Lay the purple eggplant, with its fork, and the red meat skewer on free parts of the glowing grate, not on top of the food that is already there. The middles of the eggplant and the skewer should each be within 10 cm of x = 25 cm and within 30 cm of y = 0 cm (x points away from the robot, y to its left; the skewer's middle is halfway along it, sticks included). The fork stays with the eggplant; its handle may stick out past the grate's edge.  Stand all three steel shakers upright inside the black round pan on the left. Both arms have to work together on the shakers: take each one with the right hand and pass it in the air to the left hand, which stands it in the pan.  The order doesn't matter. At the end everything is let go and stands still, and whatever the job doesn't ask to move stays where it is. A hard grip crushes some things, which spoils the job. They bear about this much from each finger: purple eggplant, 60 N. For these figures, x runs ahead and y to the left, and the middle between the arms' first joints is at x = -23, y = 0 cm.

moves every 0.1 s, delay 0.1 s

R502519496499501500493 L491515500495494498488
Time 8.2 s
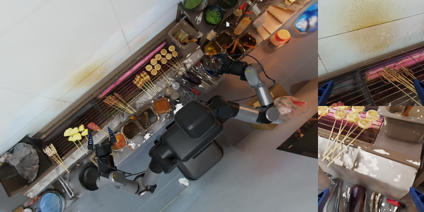C585 R583787344430560539547498588103e652751254 L408759233472527592596502528102e470782143

R504539491498502500493 L481530501490488496488
R503557485496502500487 L478542501485483493478
R503565483495503500490 L478547500483480491484
R502569481494504500489 L483545499483480490481
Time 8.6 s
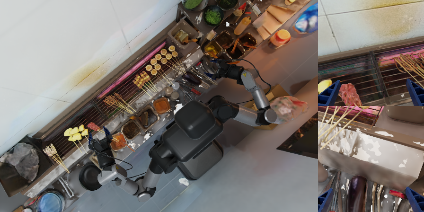C585 R585805340432562539549499587090e650756250 L399772233457543579588500548081e469777141

R502569481494504499493 L486542497484479490488
R500566482494504499494 L492535495486479490490
R499564483494505499500 L497530495488480489495
R498552486494504499500 L500520497492485492500
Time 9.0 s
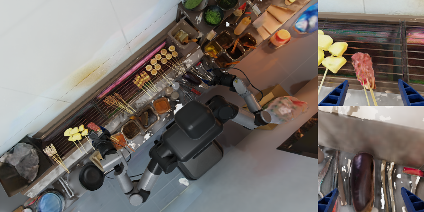C585 R586833333436567538555504584080e647764246 L393788231444566551567499575063e461765141

R498540489495503500500 L502513497494489494500
R499520495 L501506498497494497500e491479503
R499506498 Le497485499
hold
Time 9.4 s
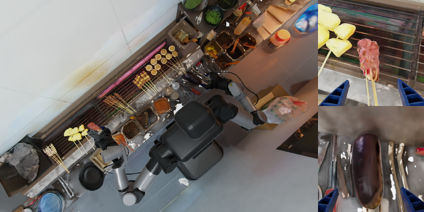C585 R586846330438569537558508581080e645769245 L393793230443573538556500583062e454757144

hold
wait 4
R489512504 L491514504500499499500
R478524508500499500500 L482528509500498499500
R471528508 L480533508499497500500
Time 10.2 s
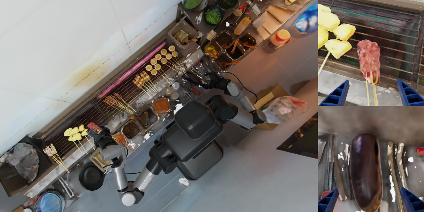C585 R584849331439570537558507581080e644772247 L391796231443573538555499584062e453755144

R472527510 L481530509
R477522509500499500500 L483525508
R481518508 L485521507e491514512
R483516507 L486519507e493521512
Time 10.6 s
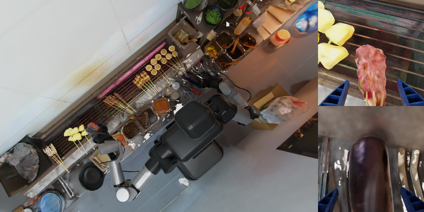C585 R574860335438570537557507582080e641781254 L383807235442573536553500585062e448754149

R483516507 L487518509500499499500
R484516508 L492510505500499500460
R484515508 L497503502500500500460e500513504
R490509505500500501460 L499501500500500500460e502515502
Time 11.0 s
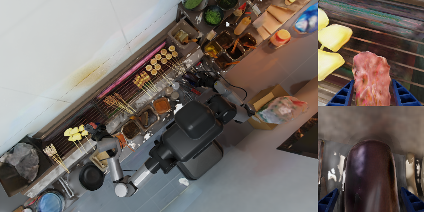C585 R568866338438570536557507582080e638787258 L379813237442573536553500585043e446760152

R496503502500499501460 L499501500501499500464
R500501500500500500460 L499501499500500500464
R500500499500500500460 L500501499500500500464
R500500499500500500460
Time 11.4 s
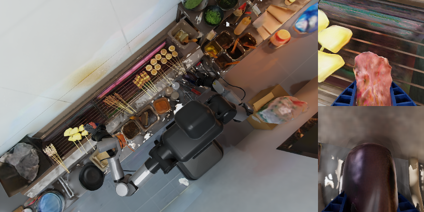C585 R566868339438569536556507582052e636789260 L379813237442573536553500585038e447763153

R500500499500500500460
R500500499500500500460
hold
hold
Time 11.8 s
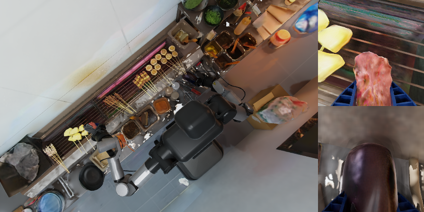C585 R566868339438569537556507582051e637788260 L379813237442573536553500585038e447762153

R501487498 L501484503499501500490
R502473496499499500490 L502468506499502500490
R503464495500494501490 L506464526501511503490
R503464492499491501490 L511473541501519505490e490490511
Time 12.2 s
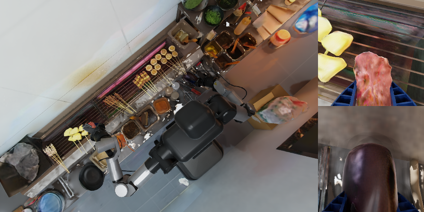C585 R566861337436569534555509583051e639785259 L380806239443573537556501583038e445759154

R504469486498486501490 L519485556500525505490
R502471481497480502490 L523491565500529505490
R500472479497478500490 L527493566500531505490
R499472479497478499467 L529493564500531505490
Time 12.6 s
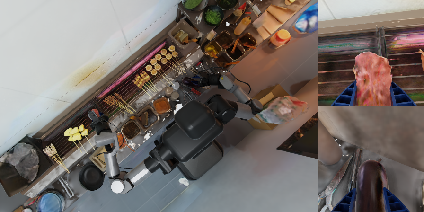C585 R566849329429568515533515593025e645776264 L389801262456570556583507556038e440756161

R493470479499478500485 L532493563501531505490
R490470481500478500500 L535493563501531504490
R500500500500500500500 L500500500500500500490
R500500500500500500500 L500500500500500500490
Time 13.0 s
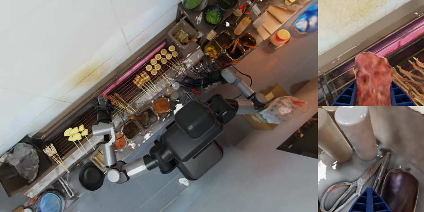C585 R564839321428569494508517598000e647770272 L401800283476569569597512521038e435760173

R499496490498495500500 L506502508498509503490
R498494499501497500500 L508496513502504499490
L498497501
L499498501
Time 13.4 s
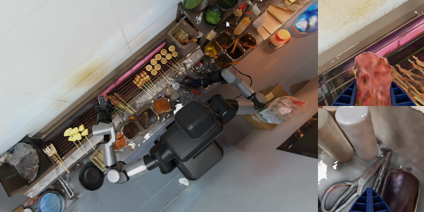C585 R564839319428569492506518598000e647770272 L402801283478569569598514517038e435759173

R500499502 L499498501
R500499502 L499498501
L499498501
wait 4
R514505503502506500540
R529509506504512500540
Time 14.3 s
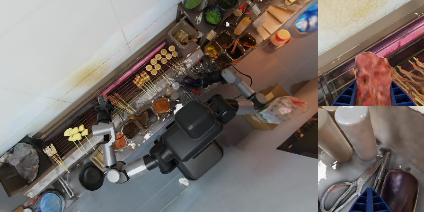C585 R565838320427569494507517598005e647770270 L401801284478569569597514518038e435759173

R543514505504518499540
R549515506505521499540
R543513502504518498535
R533509501502514498520
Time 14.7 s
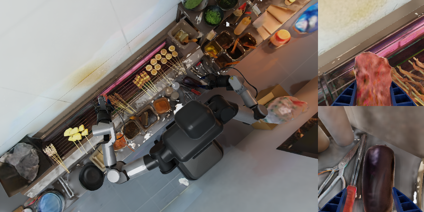C585 R581843323429569516530509595065e647770254 L401800284478569569597514518038e435759173

R517504500501507499507
R506502499
hold
hold
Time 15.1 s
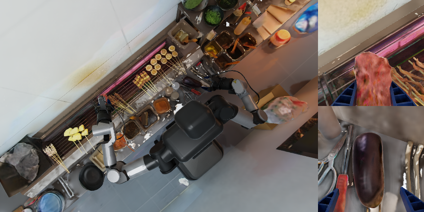C585 R587845323432569523539507592078e645770248 L401800284478569569597514518038e435759173

hold
R489513503497500502500
R476526507495500503500
R469529509495500503500
R470527508495500502500
R476522506497499501500
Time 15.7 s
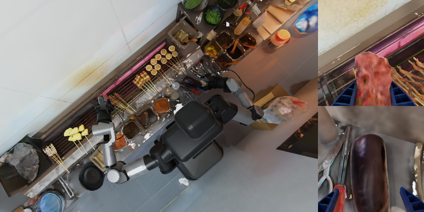C585 R579854326430569520540514591078e644776254 L401800284478569569597514518038e435759173

R480517504
R482516504499500501500
R482516504
R482516503
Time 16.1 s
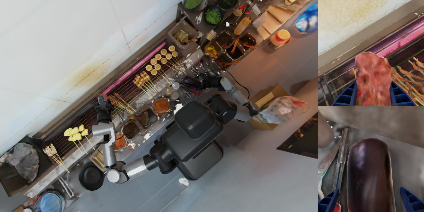C585 R571862328430569518539516591078e641782260 L401800284478569569597514518038e435759173

R482516503
R488509501499500501460
R495503500499500501460
R499501500500500500460
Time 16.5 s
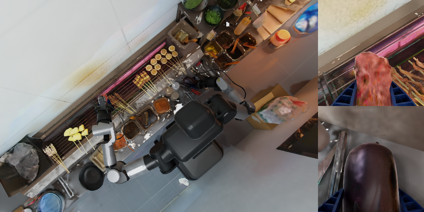C585 R566866329429568518539516591059e638787263 L401800284478569569597514518038e435759173

R499501499500499500460
R499501499500499500460
R499501499499500500460
R499501499499500500460
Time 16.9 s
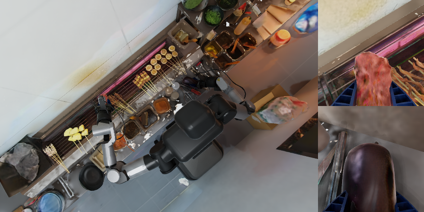C585 R566866329429568518539517591050e638787263 L401800284478569569597514518038e435759173

hold
hold
hold
R501487497 L511498514500509501490
R502473496500498500490 L521496528500517502490
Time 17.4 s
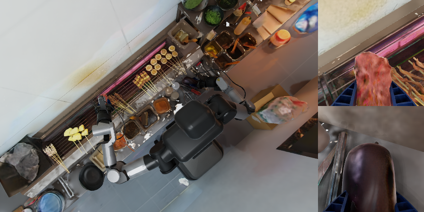C585 R565866329429568517539517590049e639786263 L402800284479569569598514515038e434760174

R503464495501494500490 L532495543500524502490
R503463494500491500490 L537494550500528503490
R502466489499485499490 L541493553501529503490
R501468486499479499490 L542494552500529503490
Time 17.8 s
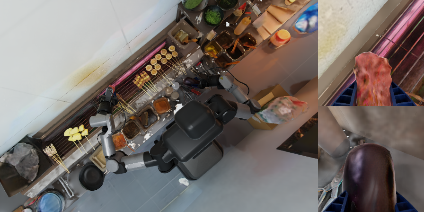C585 R566853325428569508529519594049e643779265 L415799301502569572596519479038e432764190

R495466485500476499490 L544495551500528502490
R490463485502476499490 L545495551501527502490
R478456482504474500490 L543497547500525502490
R471451479505472501490 L541498544500524502490
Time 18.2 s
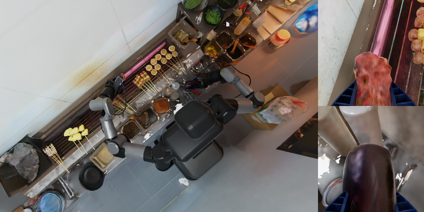C585 R563840317431570483495519598049e646772277 L433798321528570566579523443038e435765215

R464449479507473502490 L534498535500519502490
R461451480509475502490 L527498527500513501490
R457452480509477503490e486472550 L514499514500507500490
R456453480509478504490e480467553 L506499504
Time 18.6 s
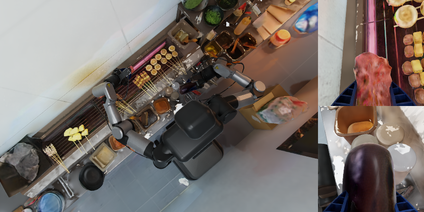C585 R549820308439571465460510591049e643764294 L445797334541570558562525425038e443759234

R459458481509481503490 Le497494498
R460461483509483504490 Le497494497
R468469487507486504490 L499502499
R474476491505490503490
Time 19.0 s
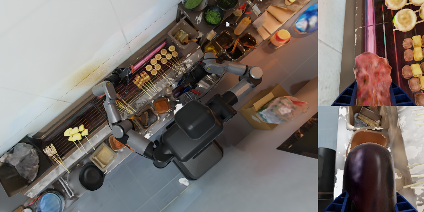C585 R533804301446573458438499578049e634753312 L446797334542570557561525425038e443757235

R486486495503495502490
R494493499
R499498499
R499498500
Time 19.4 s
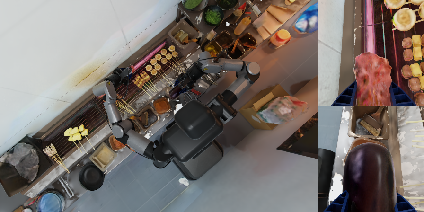C585 R528800299447573457433495574049e629750318 L446798334542571557561524425038e443757235

hold
hold
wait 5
L497514497
L494529494500499500490
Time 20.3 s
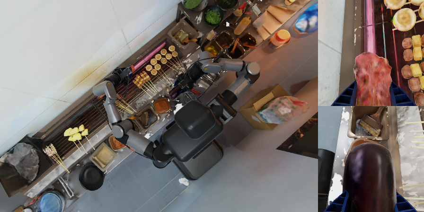C585 R528799299447573457433494574048e629750318 L446798334542570557561525425038e443758235

L494535493
L497531496
L499518499499499500522
L499509498499499500522
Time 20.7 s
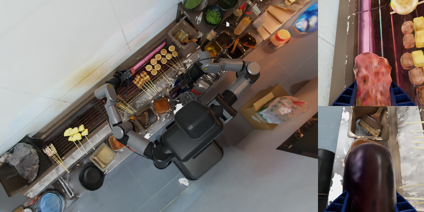C585 R528799299447573457433494574048e629750318 L444809333542570558562525425039e443763233

L499503499499500500518
L499503499
R482497500499503502490 L494487490
R465494500499505504490 L489473481501499499500
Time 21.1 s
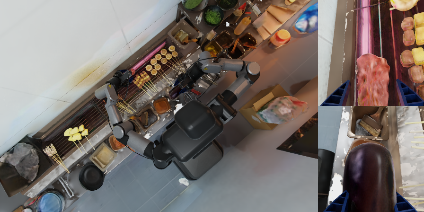C585 R526799299446573458434494575048e628751319 L444809332542571557562524425058e442763231

R448491500499507507490 L486466463506497495500
R437489500499509508490 L489469448508496491500
R433488499500509508490 L490477438509495489506e481510419
R433488498500509508490 L494481436511494487506e491510415
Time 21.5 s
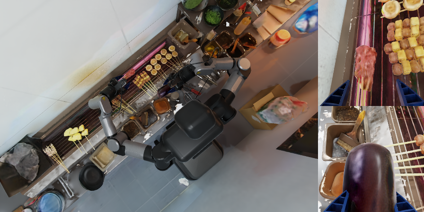C585 R505796301435567465445490583048e615756326 L440795316545561565567525430060e435765212

R433489497500511508490 L496486434509492488508
R433490496499513507490 L497485434507491489505
R434493494498515505490 L499482435504491490506
R433495495498517503490 L500482435503490491500
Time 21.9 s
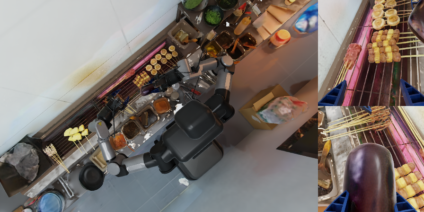C585 R477792302422560480465486593048e593765331 L439786290547543577578521441069e435766178

R435498493496520501490 L502481436501489493507
R437501493494524500490 L503482436498488493505e539492439
R451506492492523498490e434512476 L505479437496487494507e546500446
R463508491491521497490 L506478436496486495505
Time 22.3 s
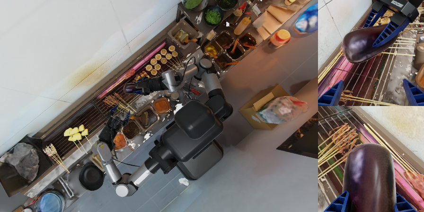C585 R452792302419558503499493600048e564771326 L441777264539538584588512454077e448761151

R474511494490522496490 L506478440494486497506
R480513493489522495490 L506479443492485497500
R486516494491518496490e473500481 L506482455493488498500
R490518496493514497490e482502485 L505485466495490499500
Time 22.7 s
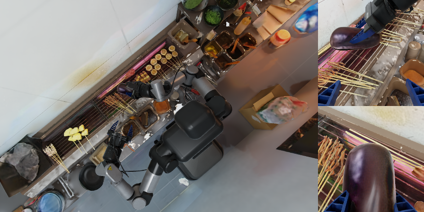C585 R441797300426564519531508595048e547774317 L444768241525544586596502471084e466762136

R495522499496509498490 L502492482497495500500
R496523498497505499490 L500498494e507490495
R499526499498503499490 Le504488496
R500525500 L498500499
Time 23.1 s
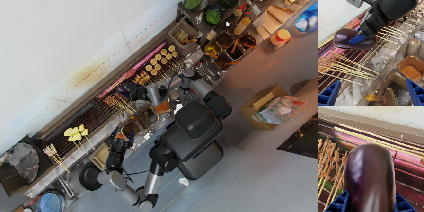C585 R439805299430567523542514590048e543776312 L445765234520547586597501477084e473760132

R501516500500501499530
R501506500500501499530e500509493 L498499499
R500501499500500500524e499508494 L498500499
R501503499499500500506 Le503495498
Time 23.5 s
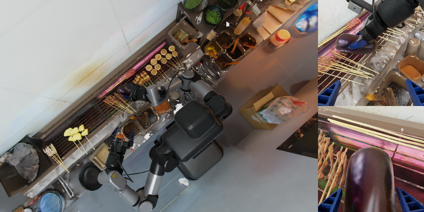C585 R439809299430567524543514589073e544779310 L445765234520547586597501477084e473758132

R501502501 Le503495498
R500501501
hold
hold
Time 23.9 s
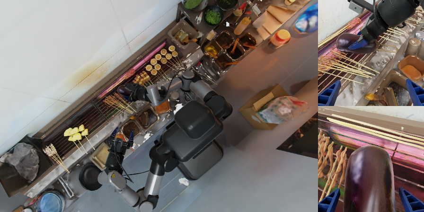C585 R439809299430567523543514589076e544780310 L445765234520547586597501477084e474757132

hold
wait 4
R501484500501499500500
R502466501501498500500
R505459505502490503500
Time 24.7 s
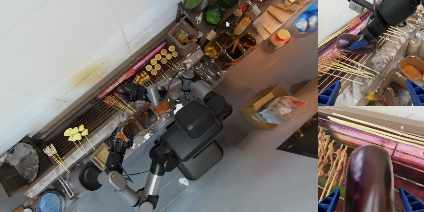C585 R440807299431568523542513590076e544779311 L445765234520547586597501477084e474757132

R510466510504483505500
R519479515504479506500
R524487514504476507500
R532493513504478508500e561498528
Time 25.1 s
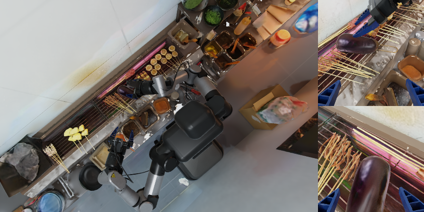C585 R445795301422563505514510599076e555775320 L445765234520547586597501477084e474757132

R538495509503479509500e564498521
R551499503503479510500
R562500500502480512500
R568504494501483512500
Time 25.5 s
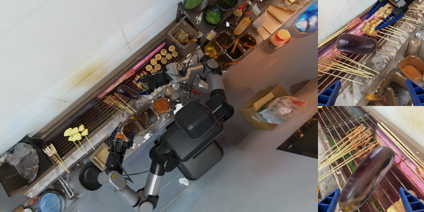C585 R462793301416550479478504597076e582775327 L445765234520547586597501477084e474757132

R568507492500487511500
R567509487499489509500
R566509486498491508500e568505461
R565511485498494508500e563510449
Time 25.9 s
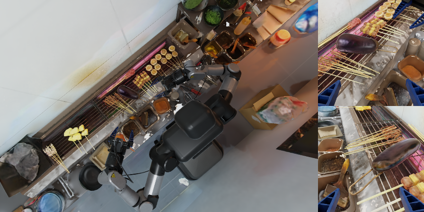C585 R489794295416536460456497590076e614775319 L445765234520547586597501477084e474757132

R564513485497497507500
R560519485497501505500
R556523488498504504500
R551528489497507502500
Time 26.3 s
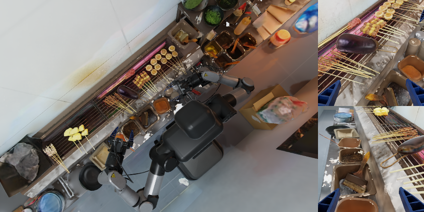C585 R514800289414526456453492588076e636778295 L445765234520547586597501477084e474757132

R547532492498511501500
R541540495498516499500
R537545498497519497500
R530549501497523495500
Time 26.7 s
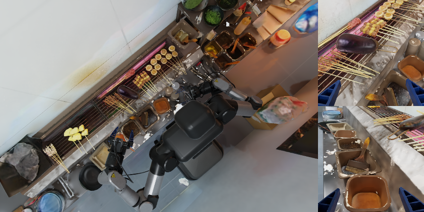C585 R532814286407524471468492594076e645776265 L445765234520547586597501477084e474757132

R524552502497525493500
R517551503496526493496
R513550504495527493500e474503444
R507540503495522495500
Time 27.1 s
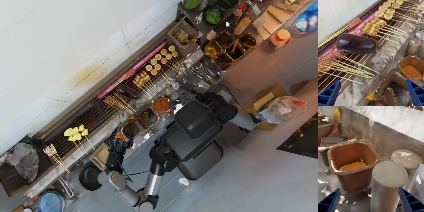C585 R542835288406533504503496600074e640774240 L445765234520547586597501477084e474757132

R504529503496517496500
R501514502498508498500
R500503499
hold
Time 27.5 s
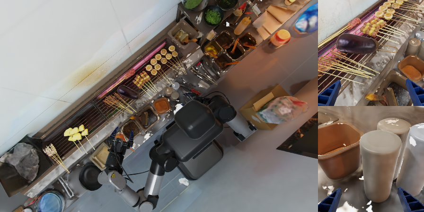C585 R543846289410538520522500598073e633776229 L445765234520547586597501477084e474757132

hold
R488510508500506500500
R476520515500512500500
R469518514500509502500
R470514512500505502500e493522514
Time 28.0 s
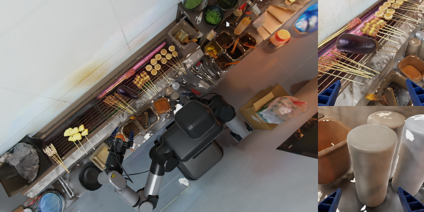C585 R538851292412538529531499595073e629780228 L445765234520547586597501477084e474757132

R473512511e500519522
R473511506
R483506504500499500460
R493501502500499500460
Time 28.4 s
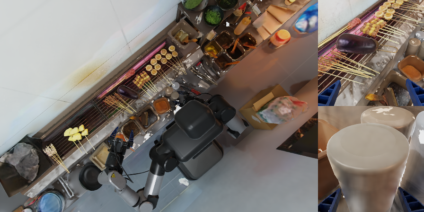C585 R528856296413538532535499594066e627788234 L445765234520547586597501477084e474757132

R499499500500500500460
R499499500500500500460
R499500500500500500460e503500504
hold
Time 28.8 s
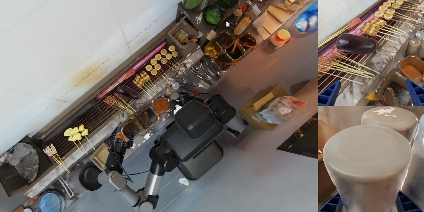C585 R527856297413538532535500594060e627789235 L445765234520547586597501477084e474757132

hold
hold
hold
R506485495501492501490
R513470491501485502490
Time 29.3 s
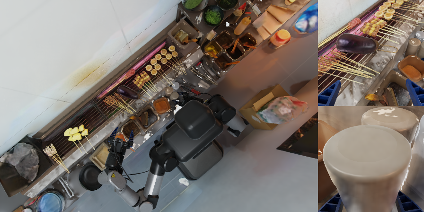C585 R527855296412538530532500595060e629788237 L445765234520547586597501477084e474757132

R512460491502481503490
R506458489502478503490
R495452485500475505490
R485447483499472506490
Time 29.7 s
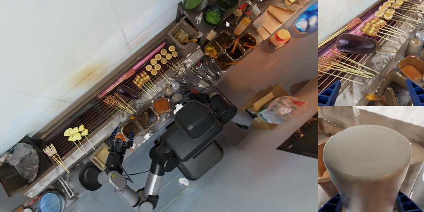C585 R530840290406533504504501600060e639781250 L445765234520547586597501477084e474757132

R474446478500471506490
R467447474501471506490
R459450468500472505490
R455453467501474504490
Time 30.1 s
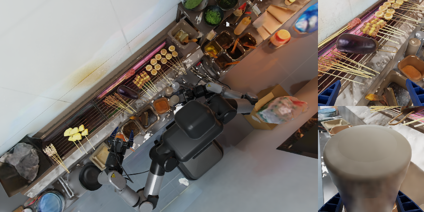C585 R520820281410527465465503594060e640782277 L445765234520547586597501477084e474757132

R452456465502477505490e449524564
R451460464502479504490e435525556
R448462464501481503490
R445465466502483503490
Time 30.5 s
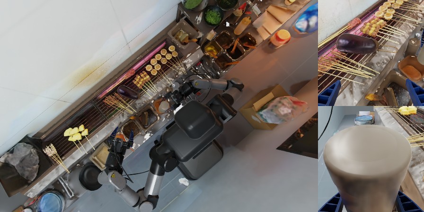C585 R500804267424524439438502578060e619790302 L445765234520547586597501477084e474757132

R443468468502487502490
R442471470503490501490
R440475472504494499490
R438477474505497498490
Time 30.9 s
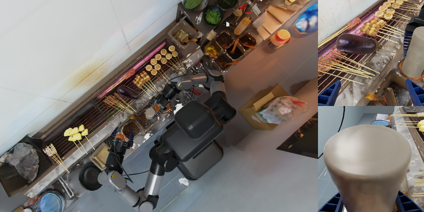C585 R476794255435527429426501568060e585792315 L445765234520547586597501477084e474757132

R439481476505500498490e425484495
R441484479505502497490e432482488
R453488484504503497490
R463491489503504498490
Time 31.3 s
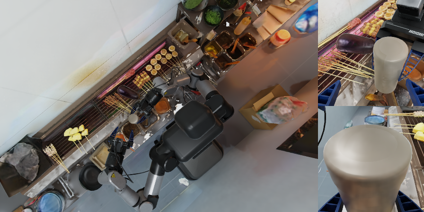C585 R452788247435535432428500569060e557786314 L445765234520547586597501477084e474757132

R481495494
R494496496
R499498499
R499498499
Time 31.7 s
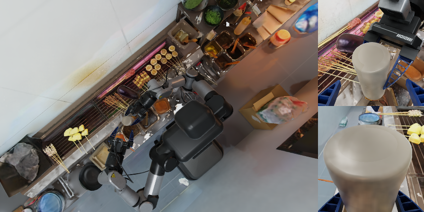C585 R445786245434538435430499571060e549782312 L445765234520547586597501477084e474757132

R499497500
R500497500
R500498500
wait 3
L502507511
L504513523
L508517526
L508516525
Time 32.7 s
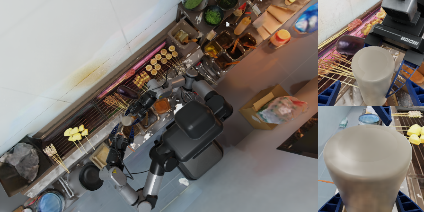C585 R445786245434537435430499571060e549782312 L445768240519546587598501478084e472756132

L507515523
L506514521
L504508512499500500460
L503503504499500500460
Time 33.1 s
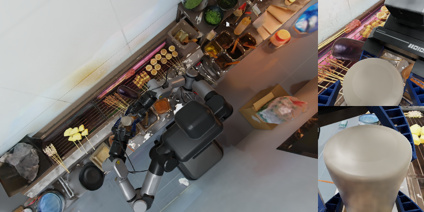C585 R445786245434537435430499571060e549782312 L448773249519546586597501478077e468755134

L501501501500500500460
L501501500500501500460
L501501500500501500460
L501501500500501500460
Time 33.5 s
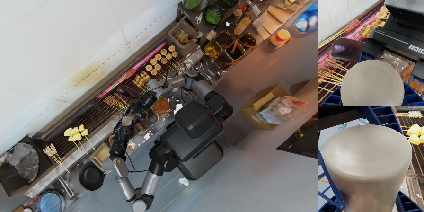C585 R445786245434537435430499571060e549782312 L448774250519547586598501478059e467754134

hold
hold
hold
hold
R500500499500500500528
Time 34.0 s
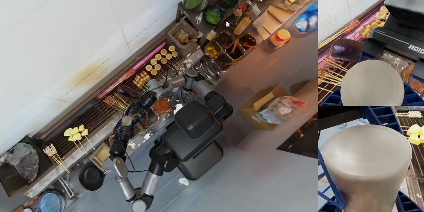C585 R445786245434537435430499571060e549782312 L448774250520546586597501477059e467754134

R501499500500500500528
R515494512500499500523 L486501486500498500490
R529491526501499500505 L471500473500497500490
R545500533500499502500 L456505460498487501490
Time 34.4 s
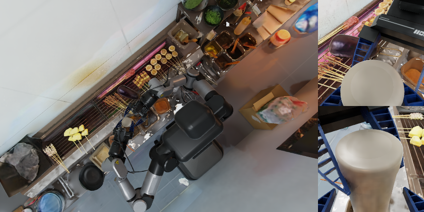C585 R449783247435536434429500570086e554783314 L445775245520548585597501477059e469755134

R559509529499498504500 L452511453496479502490
R565522526498498503500 L451519448494473502490
R565527523498499503500 L452521448494471502490
R564532522497502502495 L455522447495471501490
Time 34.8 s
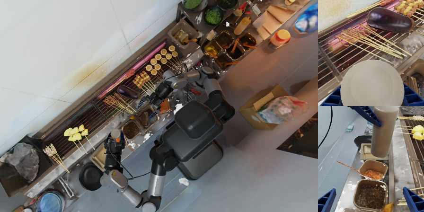C585 R473786258435531430426496567086e578788318 L426781227493554584600502507059e481757129

R563533521497503500495 L457522446496471500490
R563536522498505498500 L457521444498471500490e529506498
R562537522499508497500e578496459 L458522443500472500490e525509500
R561540522499510496500e574489451 L459521443502472501490
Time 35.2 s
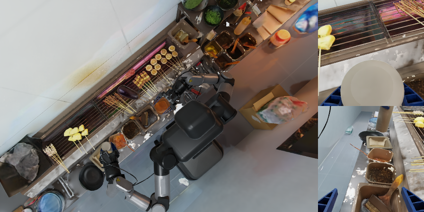C585 R498798266431527432429495570082e611790309 L408791205461557572589503546059e494757127

R560540521499512495500 L461521442502472501490
R560543523498514493500 L462522440503473502490
R558544523498516492500 L463521440504474503490
R554547530498519492495 L465520442505475504490
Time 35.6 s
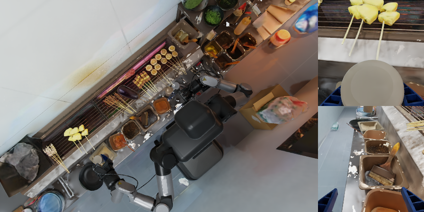C585 R522813276422530445442498581082e636783288 L391800181435554553564502577059e500760127

R551546534498521493495 L467519445504477505490e502519505
R544545541499523494500 L475515455503481505490e500519505
R538543545500525496500 L480510466503486505490
R527540551501526497500 L489504483502493503490
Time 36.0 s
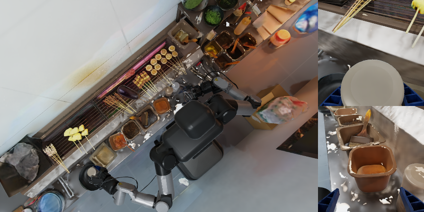C585 R540830291411535471469501595078e644778268 L379807161418547534538501592059e501766129

R519538553501526498500 L496500494
R510528543501521499500 L498497499
R504520534501516499500 L498497499
R501510517501508500500 L499497499
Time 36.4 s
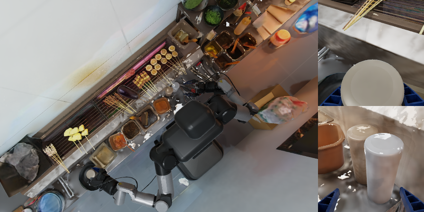C585 R547843311407537503503500600078e641783259 L377808159417546531535500594059e501768129

R501504504e495506496 L499498499
R501502499
R500502499
R500502498
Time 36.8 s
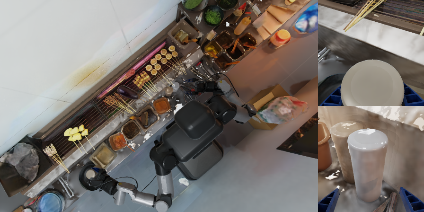C585 R547844314407537508508499600078e639785257 L377808158416545531534500594059e501768129

R500502498
R500502498
R500501498
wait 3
R485510501 L490508485500496500490
R470520502 L481517471500491500490
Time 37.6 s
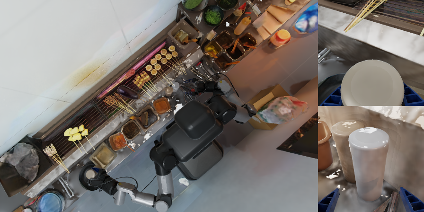C585 R546846314408538507507499600078e638786257 L376808157416545530533500594059e500769130

R464519502 L473527459500487499490
R467516502 L467531454500485500490
R470514502 L465534453500484500490
R471512502 L465536456500484499490
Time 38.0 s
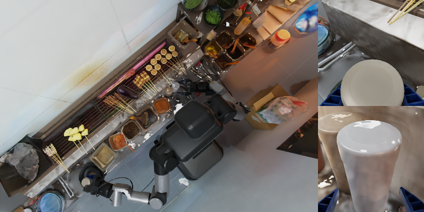C585 R534854315408538507507499600078e633793262 L364818139411545512514500599059e491775133

R482506502500500500460 L471534468500486498490
R493501501500500500460 L476532479501489498490
R499500501500500500460 L485530489501493499490
R499500500500500500460 L491526494500496499490e484513515
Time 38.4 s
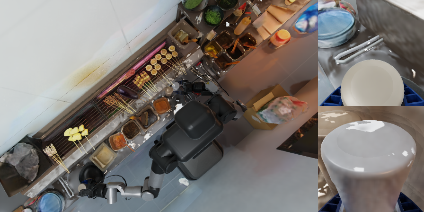C585 R528856315408538507507499600059e629796264 L353832126411546496495500600059e479784140

R500500500500500500460 L496526498
R500500500500500500460 L498526499
L500516500500499500518
L500506500500499499518
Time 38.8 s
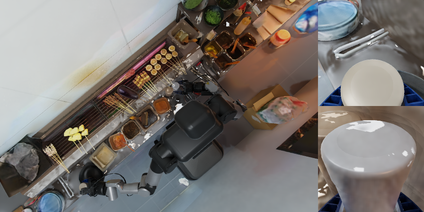C585 R528856315408538507507500600059e629796264 L351841125412547493492500600060e474787144

L499501501500500500515
hold
L502504500
L502503501
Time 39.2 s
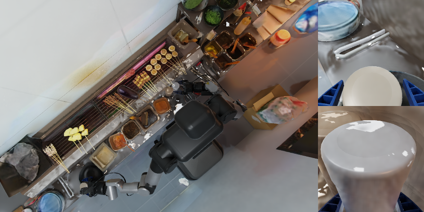C585 R528856315408538507507500600059e629796264 L351841125411546493492500600076e474787145

L502503500
hold
hold
hold
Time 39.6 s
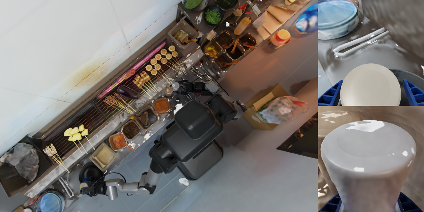C585 R528856315408538507507500600059e630796264 L351842125412546493492500600076e475788145

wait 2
R507487493501495500490 L511486501
R515474485501491500490 L523472502
R518466476501486500490 L532458506500502500500
R517466469501482499490 L536453513500504499500
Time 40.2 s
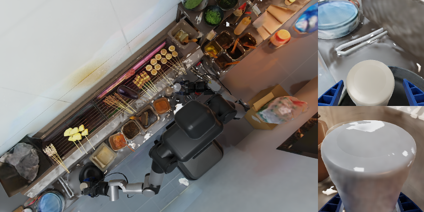C585 R531850310407538498498499600059e634792266 L358835127412548494493499600076e482788142

R509466462501478498490 L532456529500510497500
R501467457500476497490 L528463543500516495500
R485463454500476499490 L526467551500519495507
R472459454500478502490 L526468552500520495507
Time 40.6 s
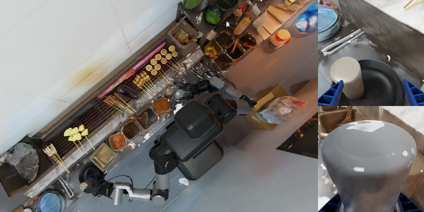C585 R534836294414541470467500594059e640783274 L370819141415552509510498600078e495780134

R463457456500481505490 L527470553500520495506
R460459459499483505490 L528470552499520496500e507479492
R457459461498484505490 L529471553499521497500e506485495
R455459463499485506490 L530471553500522498500
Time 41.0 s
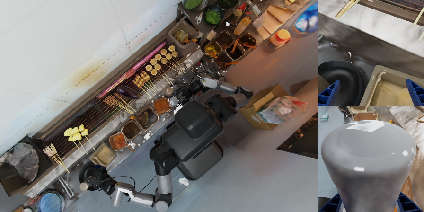C585 R519821277423536448444501583059e633786289 L382807163426558533539496592085e499768129

R452460464499487506490e448526533 L532472552499523499500
R451460465498488506490e439526529 L532473552499523500500
R448461467498490506490 L534473552500523501500
R446465470499491504490 L536473551500524501500
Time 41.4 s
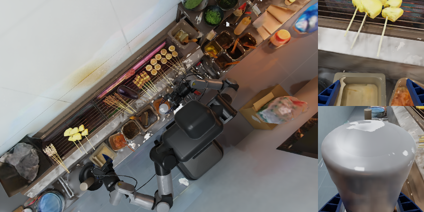C585 R500806263431530434431500573059e612795302 L396796185442559556567496574085e499764128

R444467471500493502490 L537473549501525501500
R442469473502495501490 L538472549502526502500
R440472476502497501490 L540471547502526503500
R438475478503499500490 L542471546503527504500
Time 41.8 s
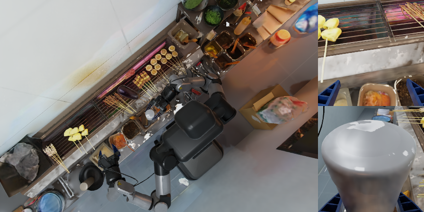C585 R476795252436530429426500567059e582796310 L413785205465558574589496545085e494763128

R440480482503501498490 L543471544504528503500
R442482484504502497490e436478493 L544470543505528503500
R452487489504503497490 L542471539505527503500
R463488491502503498490 L542473536505527502500
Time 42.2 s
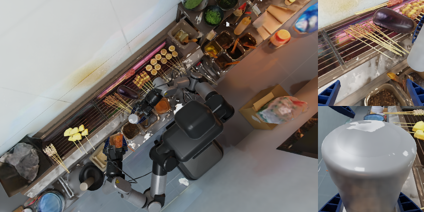C585 R452788247435536433428500569059e556790310 L431773223496552585600498506085e483763130

R481494496 L534479529504522501500
R494497498e496489508 L525483521504516501500e481486504
R499498500e501491509 L513491510502508501500e493488500
L503500502
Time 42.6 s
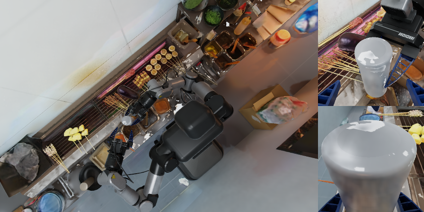C585 R445786245434538435430500571059e549785310 L444765234519547586598500478085e473760132

R500498500
R500498499
R499498500
R499498500
R500498500
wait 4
L502506512
L505513524
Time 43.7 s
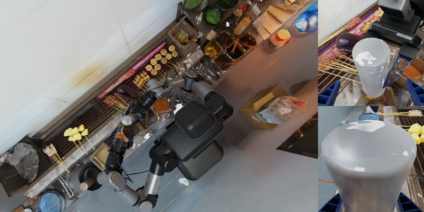C585 R445786245434538435430500571059e549784311 L445766235520547586597500478085e472759133

L508517528
L508516527
L507514524
L507512522
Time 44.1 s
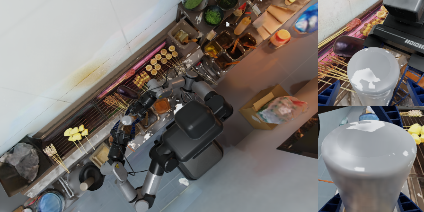C585 R445786245434538435430500571059e549784311 L447772246519547586598501478085e469758134

L505507513500501500460
L503503504500501500460
L500500501500500500460
L500500500500500500460
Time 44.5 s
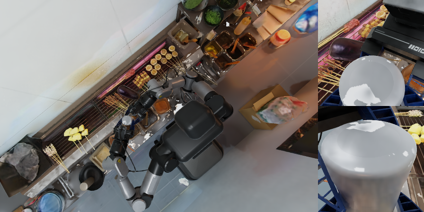C585 R445786245434538435430500571059e549784311 L448774250520547586597500477059e466757135

L500500500500500500460
L500500500500500500460
R500500500501500501529
R500500500501500501529
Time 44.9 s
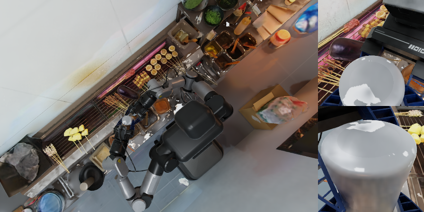C585 R445786245434538435430500571060e549784311 L448774250520547586597500477059e467757135

R514495512500499500524 L487501487
R527491524499499500506e526498520 L474501473500498500490
R544497530495500504500 L461505462498488500490
R558506527492500507500 L457512455496481502490
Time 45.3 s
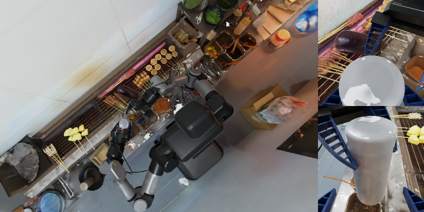C585 R453782250434534433428499570086e557785314 L441776243517549586598501480059e470758134

R564519522489501506500 L456519450494476502490
R564524518488503506500 L458522449493473501490
R563531518490506504495 L460522448494472501490
R561534519492509502495 L462522447496472501490
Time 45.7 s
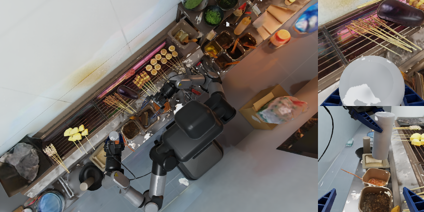C585 R478788259430517430429500571085e589795310 L423784223486556582599503515059e484760129

R559538519494513500500e585505443 L462522446499472500490e534508498
R557541519495516498500e580495433 L463522447500472500490e529510500
R554545519497520496500 L462522446502472500490
R551549521499524493500 L464521445503473501490
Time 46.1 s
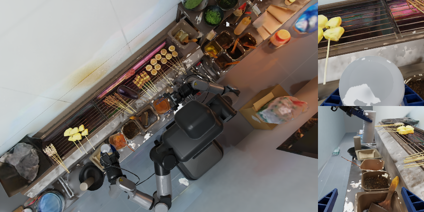C585 R501802267418511444444503583082e622796287 L407793201455557568585504553059e498762128

R548550523499526491500 L464522443504473502490
R545551526500528490500 L465522444504473503490
R540552531501529490500 L467521446505474504490
R537552535501529490500 L469519450505477505490
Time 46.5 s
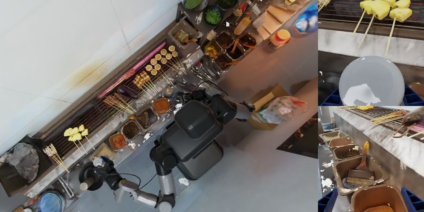C585 R519822278404521479479504598082e638785258 L391802178429552548557502582059e504766129

R530548537501527490500 L475515460504482504490
R524545538501525490500 L481511470503486503490
R516535532502519492500 L490504485502492502490
R510527524501514494500 L497501495
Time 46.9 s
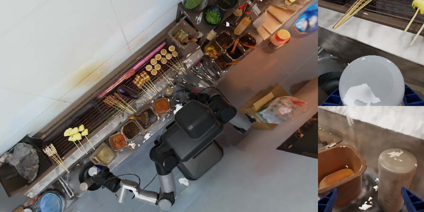C585 R531840295407534516517501599082e636782241 L382808163417546531536500593059e505772131

R504514511500507497500 L499498500
R500504500 L499498500
R499501497 L499498500
R499501497 L499498500
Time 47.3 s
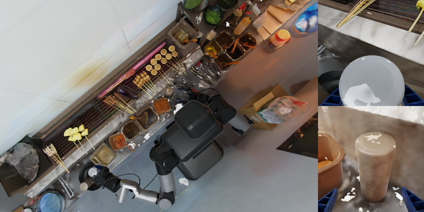C585 R533845299411537525526499596082e634783238 L381808162417546531534500594059e505773131

R499501498
R499501498
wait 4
R491507504500506500500 L484506497500498502490
R482514508500513500500 L469511494501496503490
R475514508499512501500 L456520491502493503490
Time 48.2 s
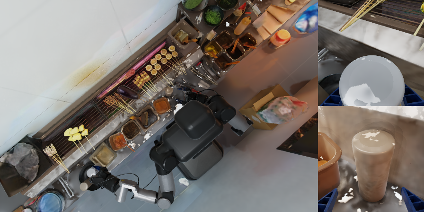C585 R531847301413538531532498595082e632785237 L377809161415544529532501595059e502776132

R474513509499509501500e487518507 L448524487501491504490
R476511510500505501500e490518514 L452528486501491502490
R476511507500502500500 L459528486501491501490
R479510509 L478529483500492498490
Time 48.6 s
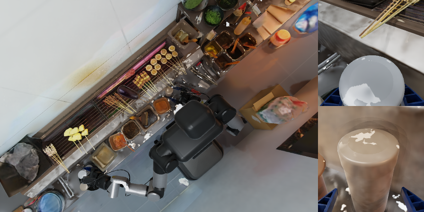C585 R521853305417538540543499590082e625792238 L358818155410540518520501598059e488785139

R479508509e485516509 L494529482500493496490
R489505507500500501460e496509512 L505530482500494495490
R495501502500499501460 L510531486500495495490
R500501500500500500460 L509528490500497496490
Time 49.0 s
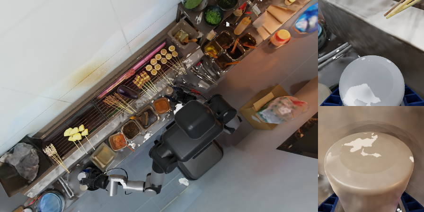C585 R515856308417537541544500590065e620797241 L355829148410543509510500599059e483790143

R500501500500500499460 L506526494500498497490
R500501500500500499460e505499507 L503525497
R502501500500500500460e509499511 L502525500
R501501498 L501515500500499499519
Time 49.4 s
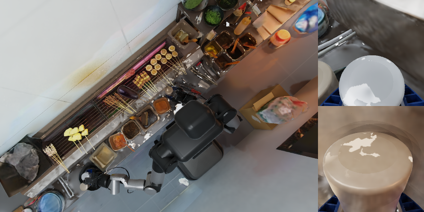C585 R515856308417537541544500590062e621797242 L357840145411546507508500600059e483792145

L500506501500500499519
L500501501500500499515
L502503500
L502503500
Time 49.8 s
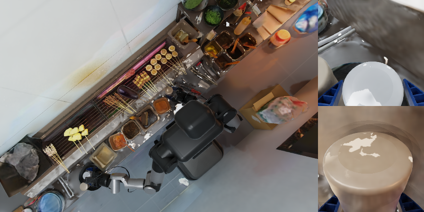C585 R515856308417537541544500590062e621797242 L357841145412546506507500600076e483793146

L502503500
L502503500
L501502500
L501502500
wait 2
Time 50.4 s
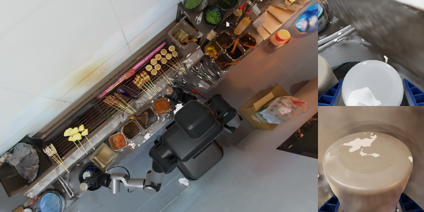C585 R515856307417537541544500590062e623797243 L357842145412547506507500600076e484793146

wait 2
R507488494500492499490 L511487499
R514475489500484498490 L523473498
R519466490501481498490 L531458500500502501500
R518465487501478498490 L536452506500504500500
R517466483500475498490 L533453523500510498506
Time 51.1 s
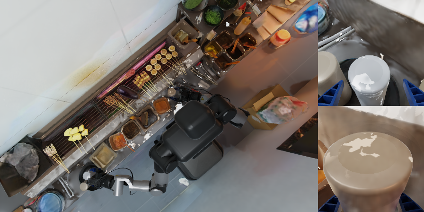C585 R521847302411541520522500598062e633790253 L367831146413548508509500600076e493791142

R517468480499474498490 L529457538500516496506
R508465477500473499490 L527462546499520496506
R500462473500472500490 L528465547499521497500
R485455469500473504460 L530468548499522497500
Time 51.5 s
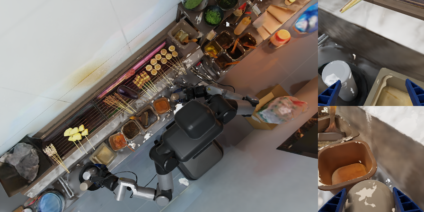C585 R526834291411543484484503599050e642780272 L380814163420552529533498595083e501778133

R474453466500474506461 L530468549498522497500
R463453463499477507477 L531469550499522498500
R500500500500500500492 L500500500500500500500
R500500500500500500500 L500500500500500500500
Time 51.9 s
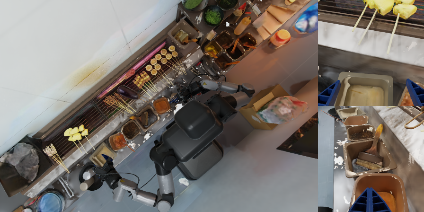C585 R518819280417537458455502589000e637781289 L391804180432555548556498583084e502768129

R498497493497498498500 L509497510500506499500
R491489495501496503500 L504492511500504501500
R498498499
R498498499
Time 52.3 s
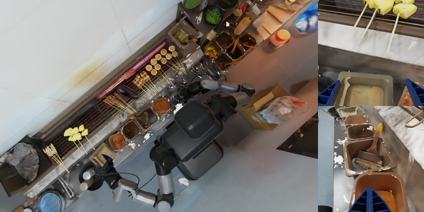C585 R518820280418538457454504589000e638780290 L392804181433556549558498581084e502768129

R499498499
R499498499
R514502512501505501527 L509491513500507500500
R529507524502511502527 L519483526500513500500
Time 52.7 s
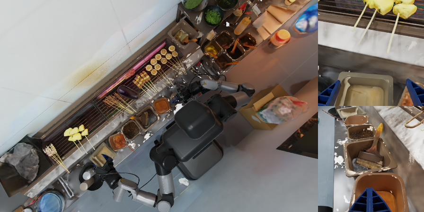C585 R518819280418537457455503589004e638780287 L393803182434556550560498580084e502767129

R543522532502517500540 L528473538501519500500
R548531533501520500536 L534470545500523500500
R545542523500522499540 L536467546501524501500
R539550514499523499525 L537467545501525501500
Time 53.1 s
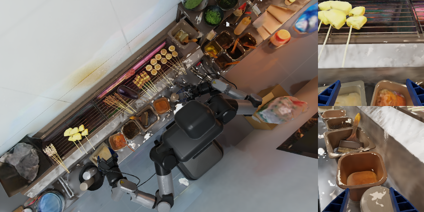C585 R534828291409536478476498597058e645776268 L406793198452556567580497560084e500765128

R527545503498518499513 L538467544502526502500
R517538496497514499500 L539467544502527502500
R508520497498507499500 L541467543503527502500
R503507498 L542467542504528503500
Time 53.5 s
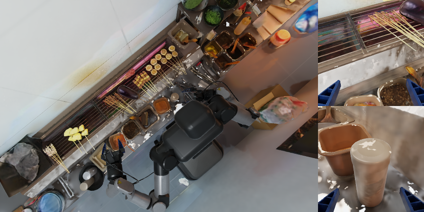C585 R544844293407537499498499600078e641779249 L423781216480554582597497525084e491763129

L541469538504527502500
L539470535504526502500
L531475527504520501500
L525481520504516500500
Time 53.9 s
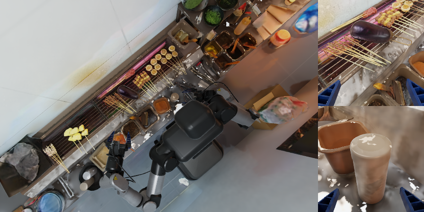C585 R544845293407537499499500600078e641779248 L440769230511549586599500488084e477761131

L513490510502509500500
L503497503e498493500
L500499500e502494498
hold
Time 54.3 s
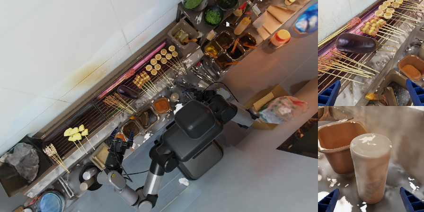C585 R544845293407537499499500600078e641779248 L445765234520547586597500477084e472759133

L500498501
L500498501
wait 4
R485510501500502500500
R470520501500504500500
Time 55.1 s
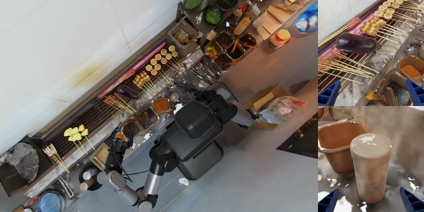C585 R544846293407538500500500600078e640780249 L445765234520547586597500477084e472758132

R464519500
R467516500
R470513501
R471511501
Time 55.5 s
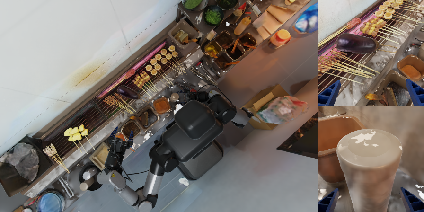C585 R531854293408538503503500600078e635788251 L445765234520547586597500477084e472758132

R482506501500500501460
R492501501500500501460
R499501501500501500460
R499501501500501500460
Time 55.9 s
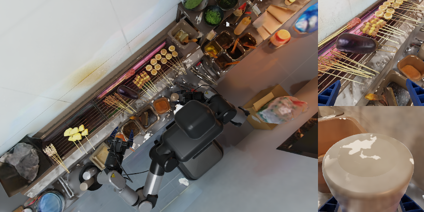C585 R525856293407537503503500600062e632792253 L445765234520547586597500477084e472758132

R500501500500500500460
R500501500500500500460
hold
R505485498500494500490
R510470496501488500490
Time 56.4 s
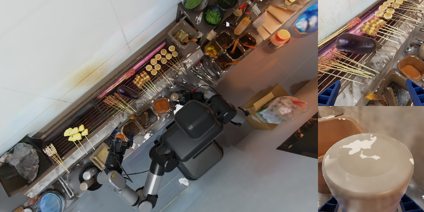C585 R525855293407537501502500600062e633791254 L445765234520547586597500477084e472758132

R508455495502483501490
R505450490502480501490
R495444485503476502490
R487442480502474503490
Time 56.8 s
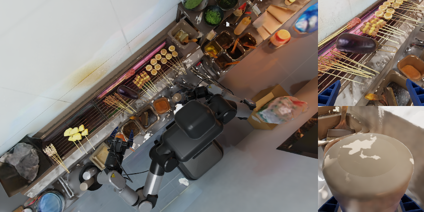C585 R528838289410537478477500597062e640784267 L445765234520547586597500477084e472758132

R474444474502476504490
R465449471501479505490
R459453466499481506490
R456457466499484506490
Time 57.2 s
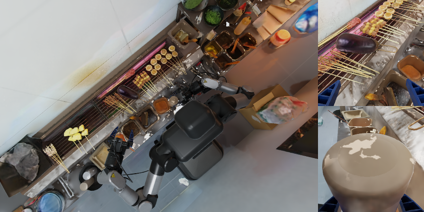C585 R518818278419533451448500585062e635784288 L445765234520547586597500477084e472758132

R453459465499486506490
R451461464498487507490
R449464465498488506490e432523528
R448467467499490503490
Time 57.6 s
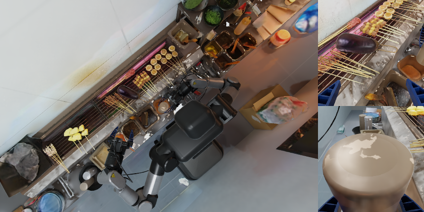C585 R498803265428527436434499575062e614792304 L445765234520547586597500477084e472758132

R445469469500492502490
R443471470501494501490
R441475473502496500490
R441477475503498499490e422490501
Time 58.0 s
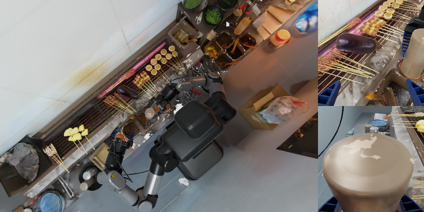C585 R475793254433527430428500569062e584795312 L445765234520547586597500477084e472758132

R442482479504500497490e428484495
R444483480505501496490
R455488485505501497490
R465490488504501498490
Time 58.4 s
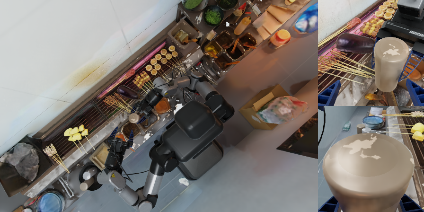C585 R452788247434535433428500570062e557789311 L445765234520547586597500477084e472758132

R482495495
R495495497
R500498499
R500497499
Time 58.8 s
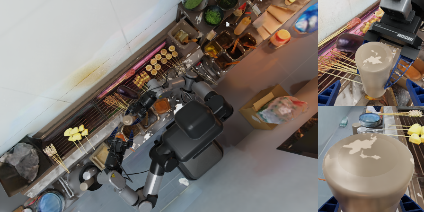C585 R446786245434538435429499571062e549785310 L445765234520547586597500477084e472758132

R500497499
R500497498
R500498499
R500498499
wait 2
L503506511
L506513523
L510518527
L509516526
L508515523
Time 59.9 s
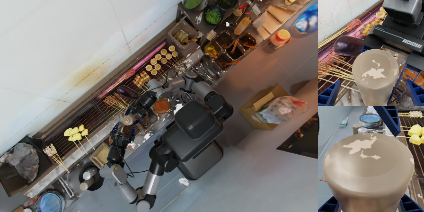C585 R446786245434538434429499570062e549785310 L446769243520547586597500478084e470757133

L507514521
L505509512500500500460
L503504504500500500460
L501501501500500500460
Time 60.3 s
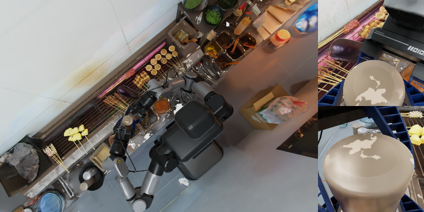C585 R446786245434538435429499571062e549785310 L449773250520547586597500477066e467756135

L500501500500500501460
L500501500500500501460
L500501500500500500460
hold
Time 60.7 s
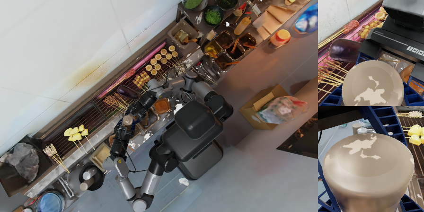C585 R445786245434538435429499571062e549785310 L449773250520546586597500477061e467756135

hold
R500500500500500500526
R500499500500500500526
R512495512500500500521 L487501487499499501490
R523492524500500499505e522494520 L474501473
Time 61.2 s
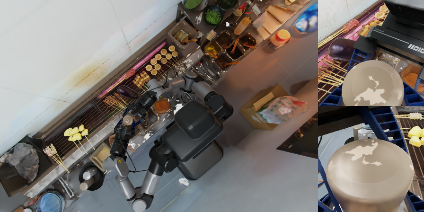C585 R447784245435537434429499570084e550784311 L448774249520547586597500477061e468757134

R535495538e537497525 L461506462498489501490
R543499543 L456512455496481502490
R545506543 L456519451494476503490
R543510540 L458522451494473502490
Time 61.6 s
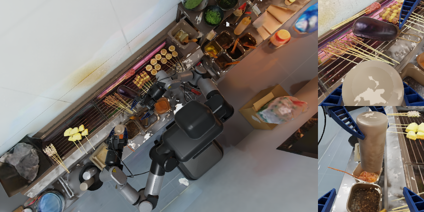C585 R462781258435537433428499570086e564784319 L432779233503552585600502495061e477759131

R535511532 L460523450495472501490
R527510526 L461523448496472501490
R515507514 L462522447498472500490
R505505506 L464523447500472500490e529508500
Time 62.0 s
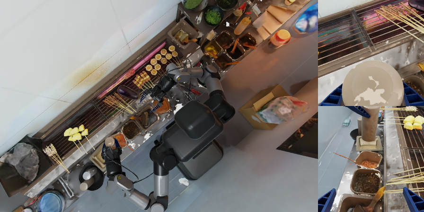C585 R474784269435537434429499570086e578785321 L414788212468557576593505535061e492759128

R501503501 L464523445501473500490e525512502
R501503502 L464522446503473501490
R501503502 L464521445504473502490
R500502501 L466522444504474502490
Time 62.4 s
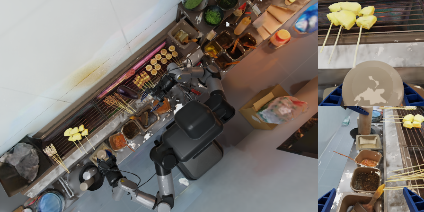C585 R475784270435537434429499570086e580785322 L398797190440555559572505569061e502763128

L468520446505475503490
L470518449505476504490
L476514460504481504490
L482510470503487504490
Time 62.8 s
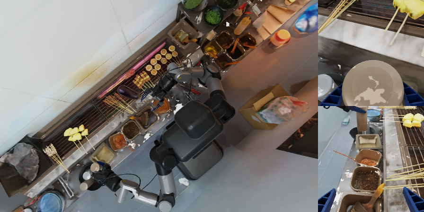C585 R475784270435537434429499570086e580785322 L385805168421548537543502590061e505768130

L490504485502493503490
L497501495e500508503
L499498501
L499497501
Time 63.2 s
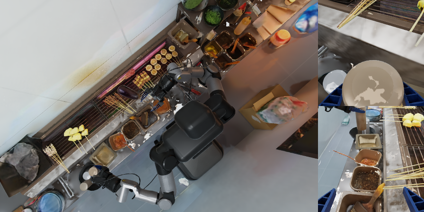C585 R475785270435537434429500570086e580785322 L381808162416546530534501594061e505773131

L499497501
L499497500
L499498500
hold
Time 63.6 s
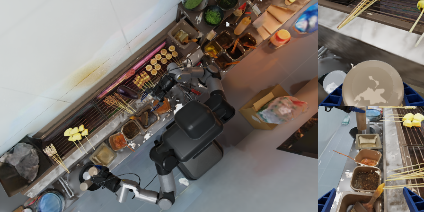C585 R475785270435537434429500570086e580785322 L381808162416545530534501594061e505773131

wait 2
L505507486500499498490
L511515472500497497490
L515526453499494496490
L517531446499493495490
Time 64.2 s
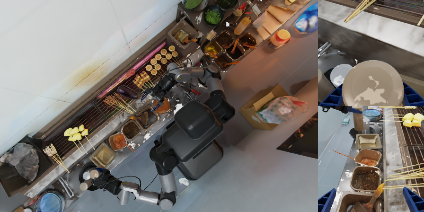C585 R475785270435537434429500570086e580785322 L383811155416547528532501595061e507772131

L513533446499492495490
L508531451499493496490
L497526464500495497490
L490522473501496499490
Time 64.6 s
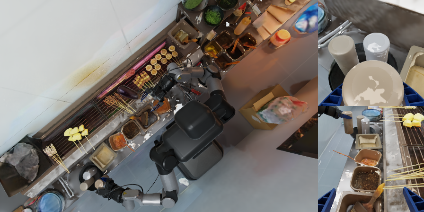C585 R475785270435537434429500570086e580785322 L387823134417552519524502597061e509775133

L477516488501498501490
L468514497502499502490
L464512507502501504490
L467514511502500503490
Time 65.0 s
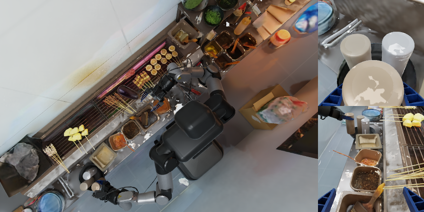C585 R475785270435537434429500570086e580785322 L377830129415550517521502598061e499782135

L476518510502500502490
L484521507
L493523503
L497523503
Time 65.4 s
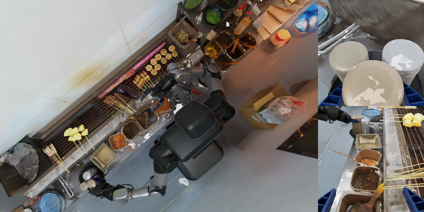C585 R475785270435537434429500570086e580785322 L368837132414547518521501598061e490788140

L500515502501500500516
L500506501501500500516
L500500500500500500513
L501503501
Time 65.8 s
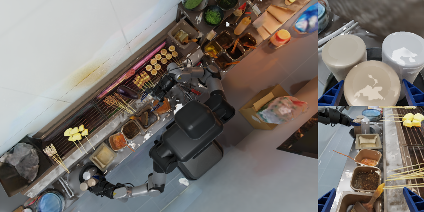C585 R475785270435537434429500570086e580785322 L367841132413546518521501598075e488791143

L502503501
L502503501
L502503500
L501502500
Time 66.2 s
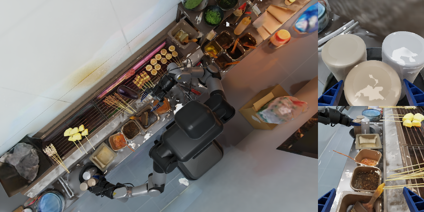C585 R475785270435537434429500570086e580785322 L368841132413547518521500598076e488791142

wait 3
L511488498
L521475496
L530460492
L533451491
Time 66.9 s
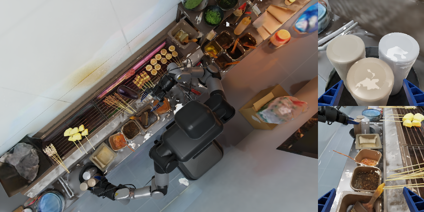C585 R475785270435537434429500570086e580785322 L373835132414547519521499598076e495787139

L526447491
L518448494
L511456497
L507464498
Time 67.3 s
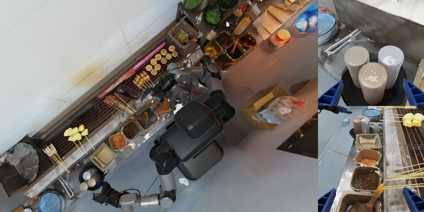C585 R475785270435537434429500570086e580785322 L383815129414547518521500598076e507775133

L503481499
L500492500
L499498502
L499498502
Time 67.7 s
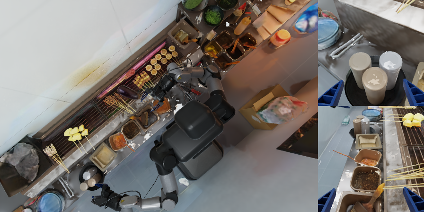C585 R475785270435537434429500570086e580785322 L384808129414547518521501598076e509771131

L500498501
hold
hold
hold
hold
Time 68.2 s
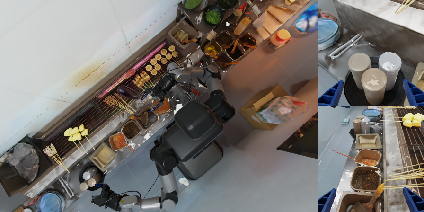C585 R475785270435537434429500570086e580785322 L384808129414547518521501598076e509771131

hold
hold
hold
hold
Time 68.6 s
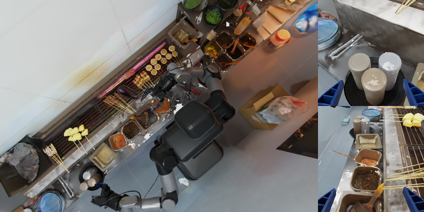C585 R475785270435537434429500570086e580785322 L384808129414547518521501598076e509771131

hold
hold
hold
hold
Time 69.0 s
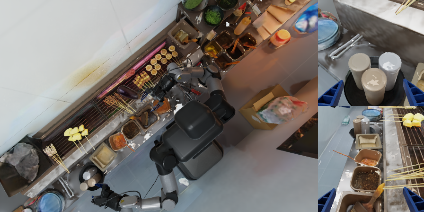C585 R475785270435537434429500570086e580785322 L384808129414547518521501598076e509771131

hold
hold
hold
hold
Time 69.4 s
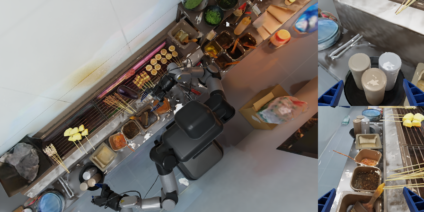C585 R475785270435537434429500570086e580785322 L384808129414547518521501598076e509771131

done
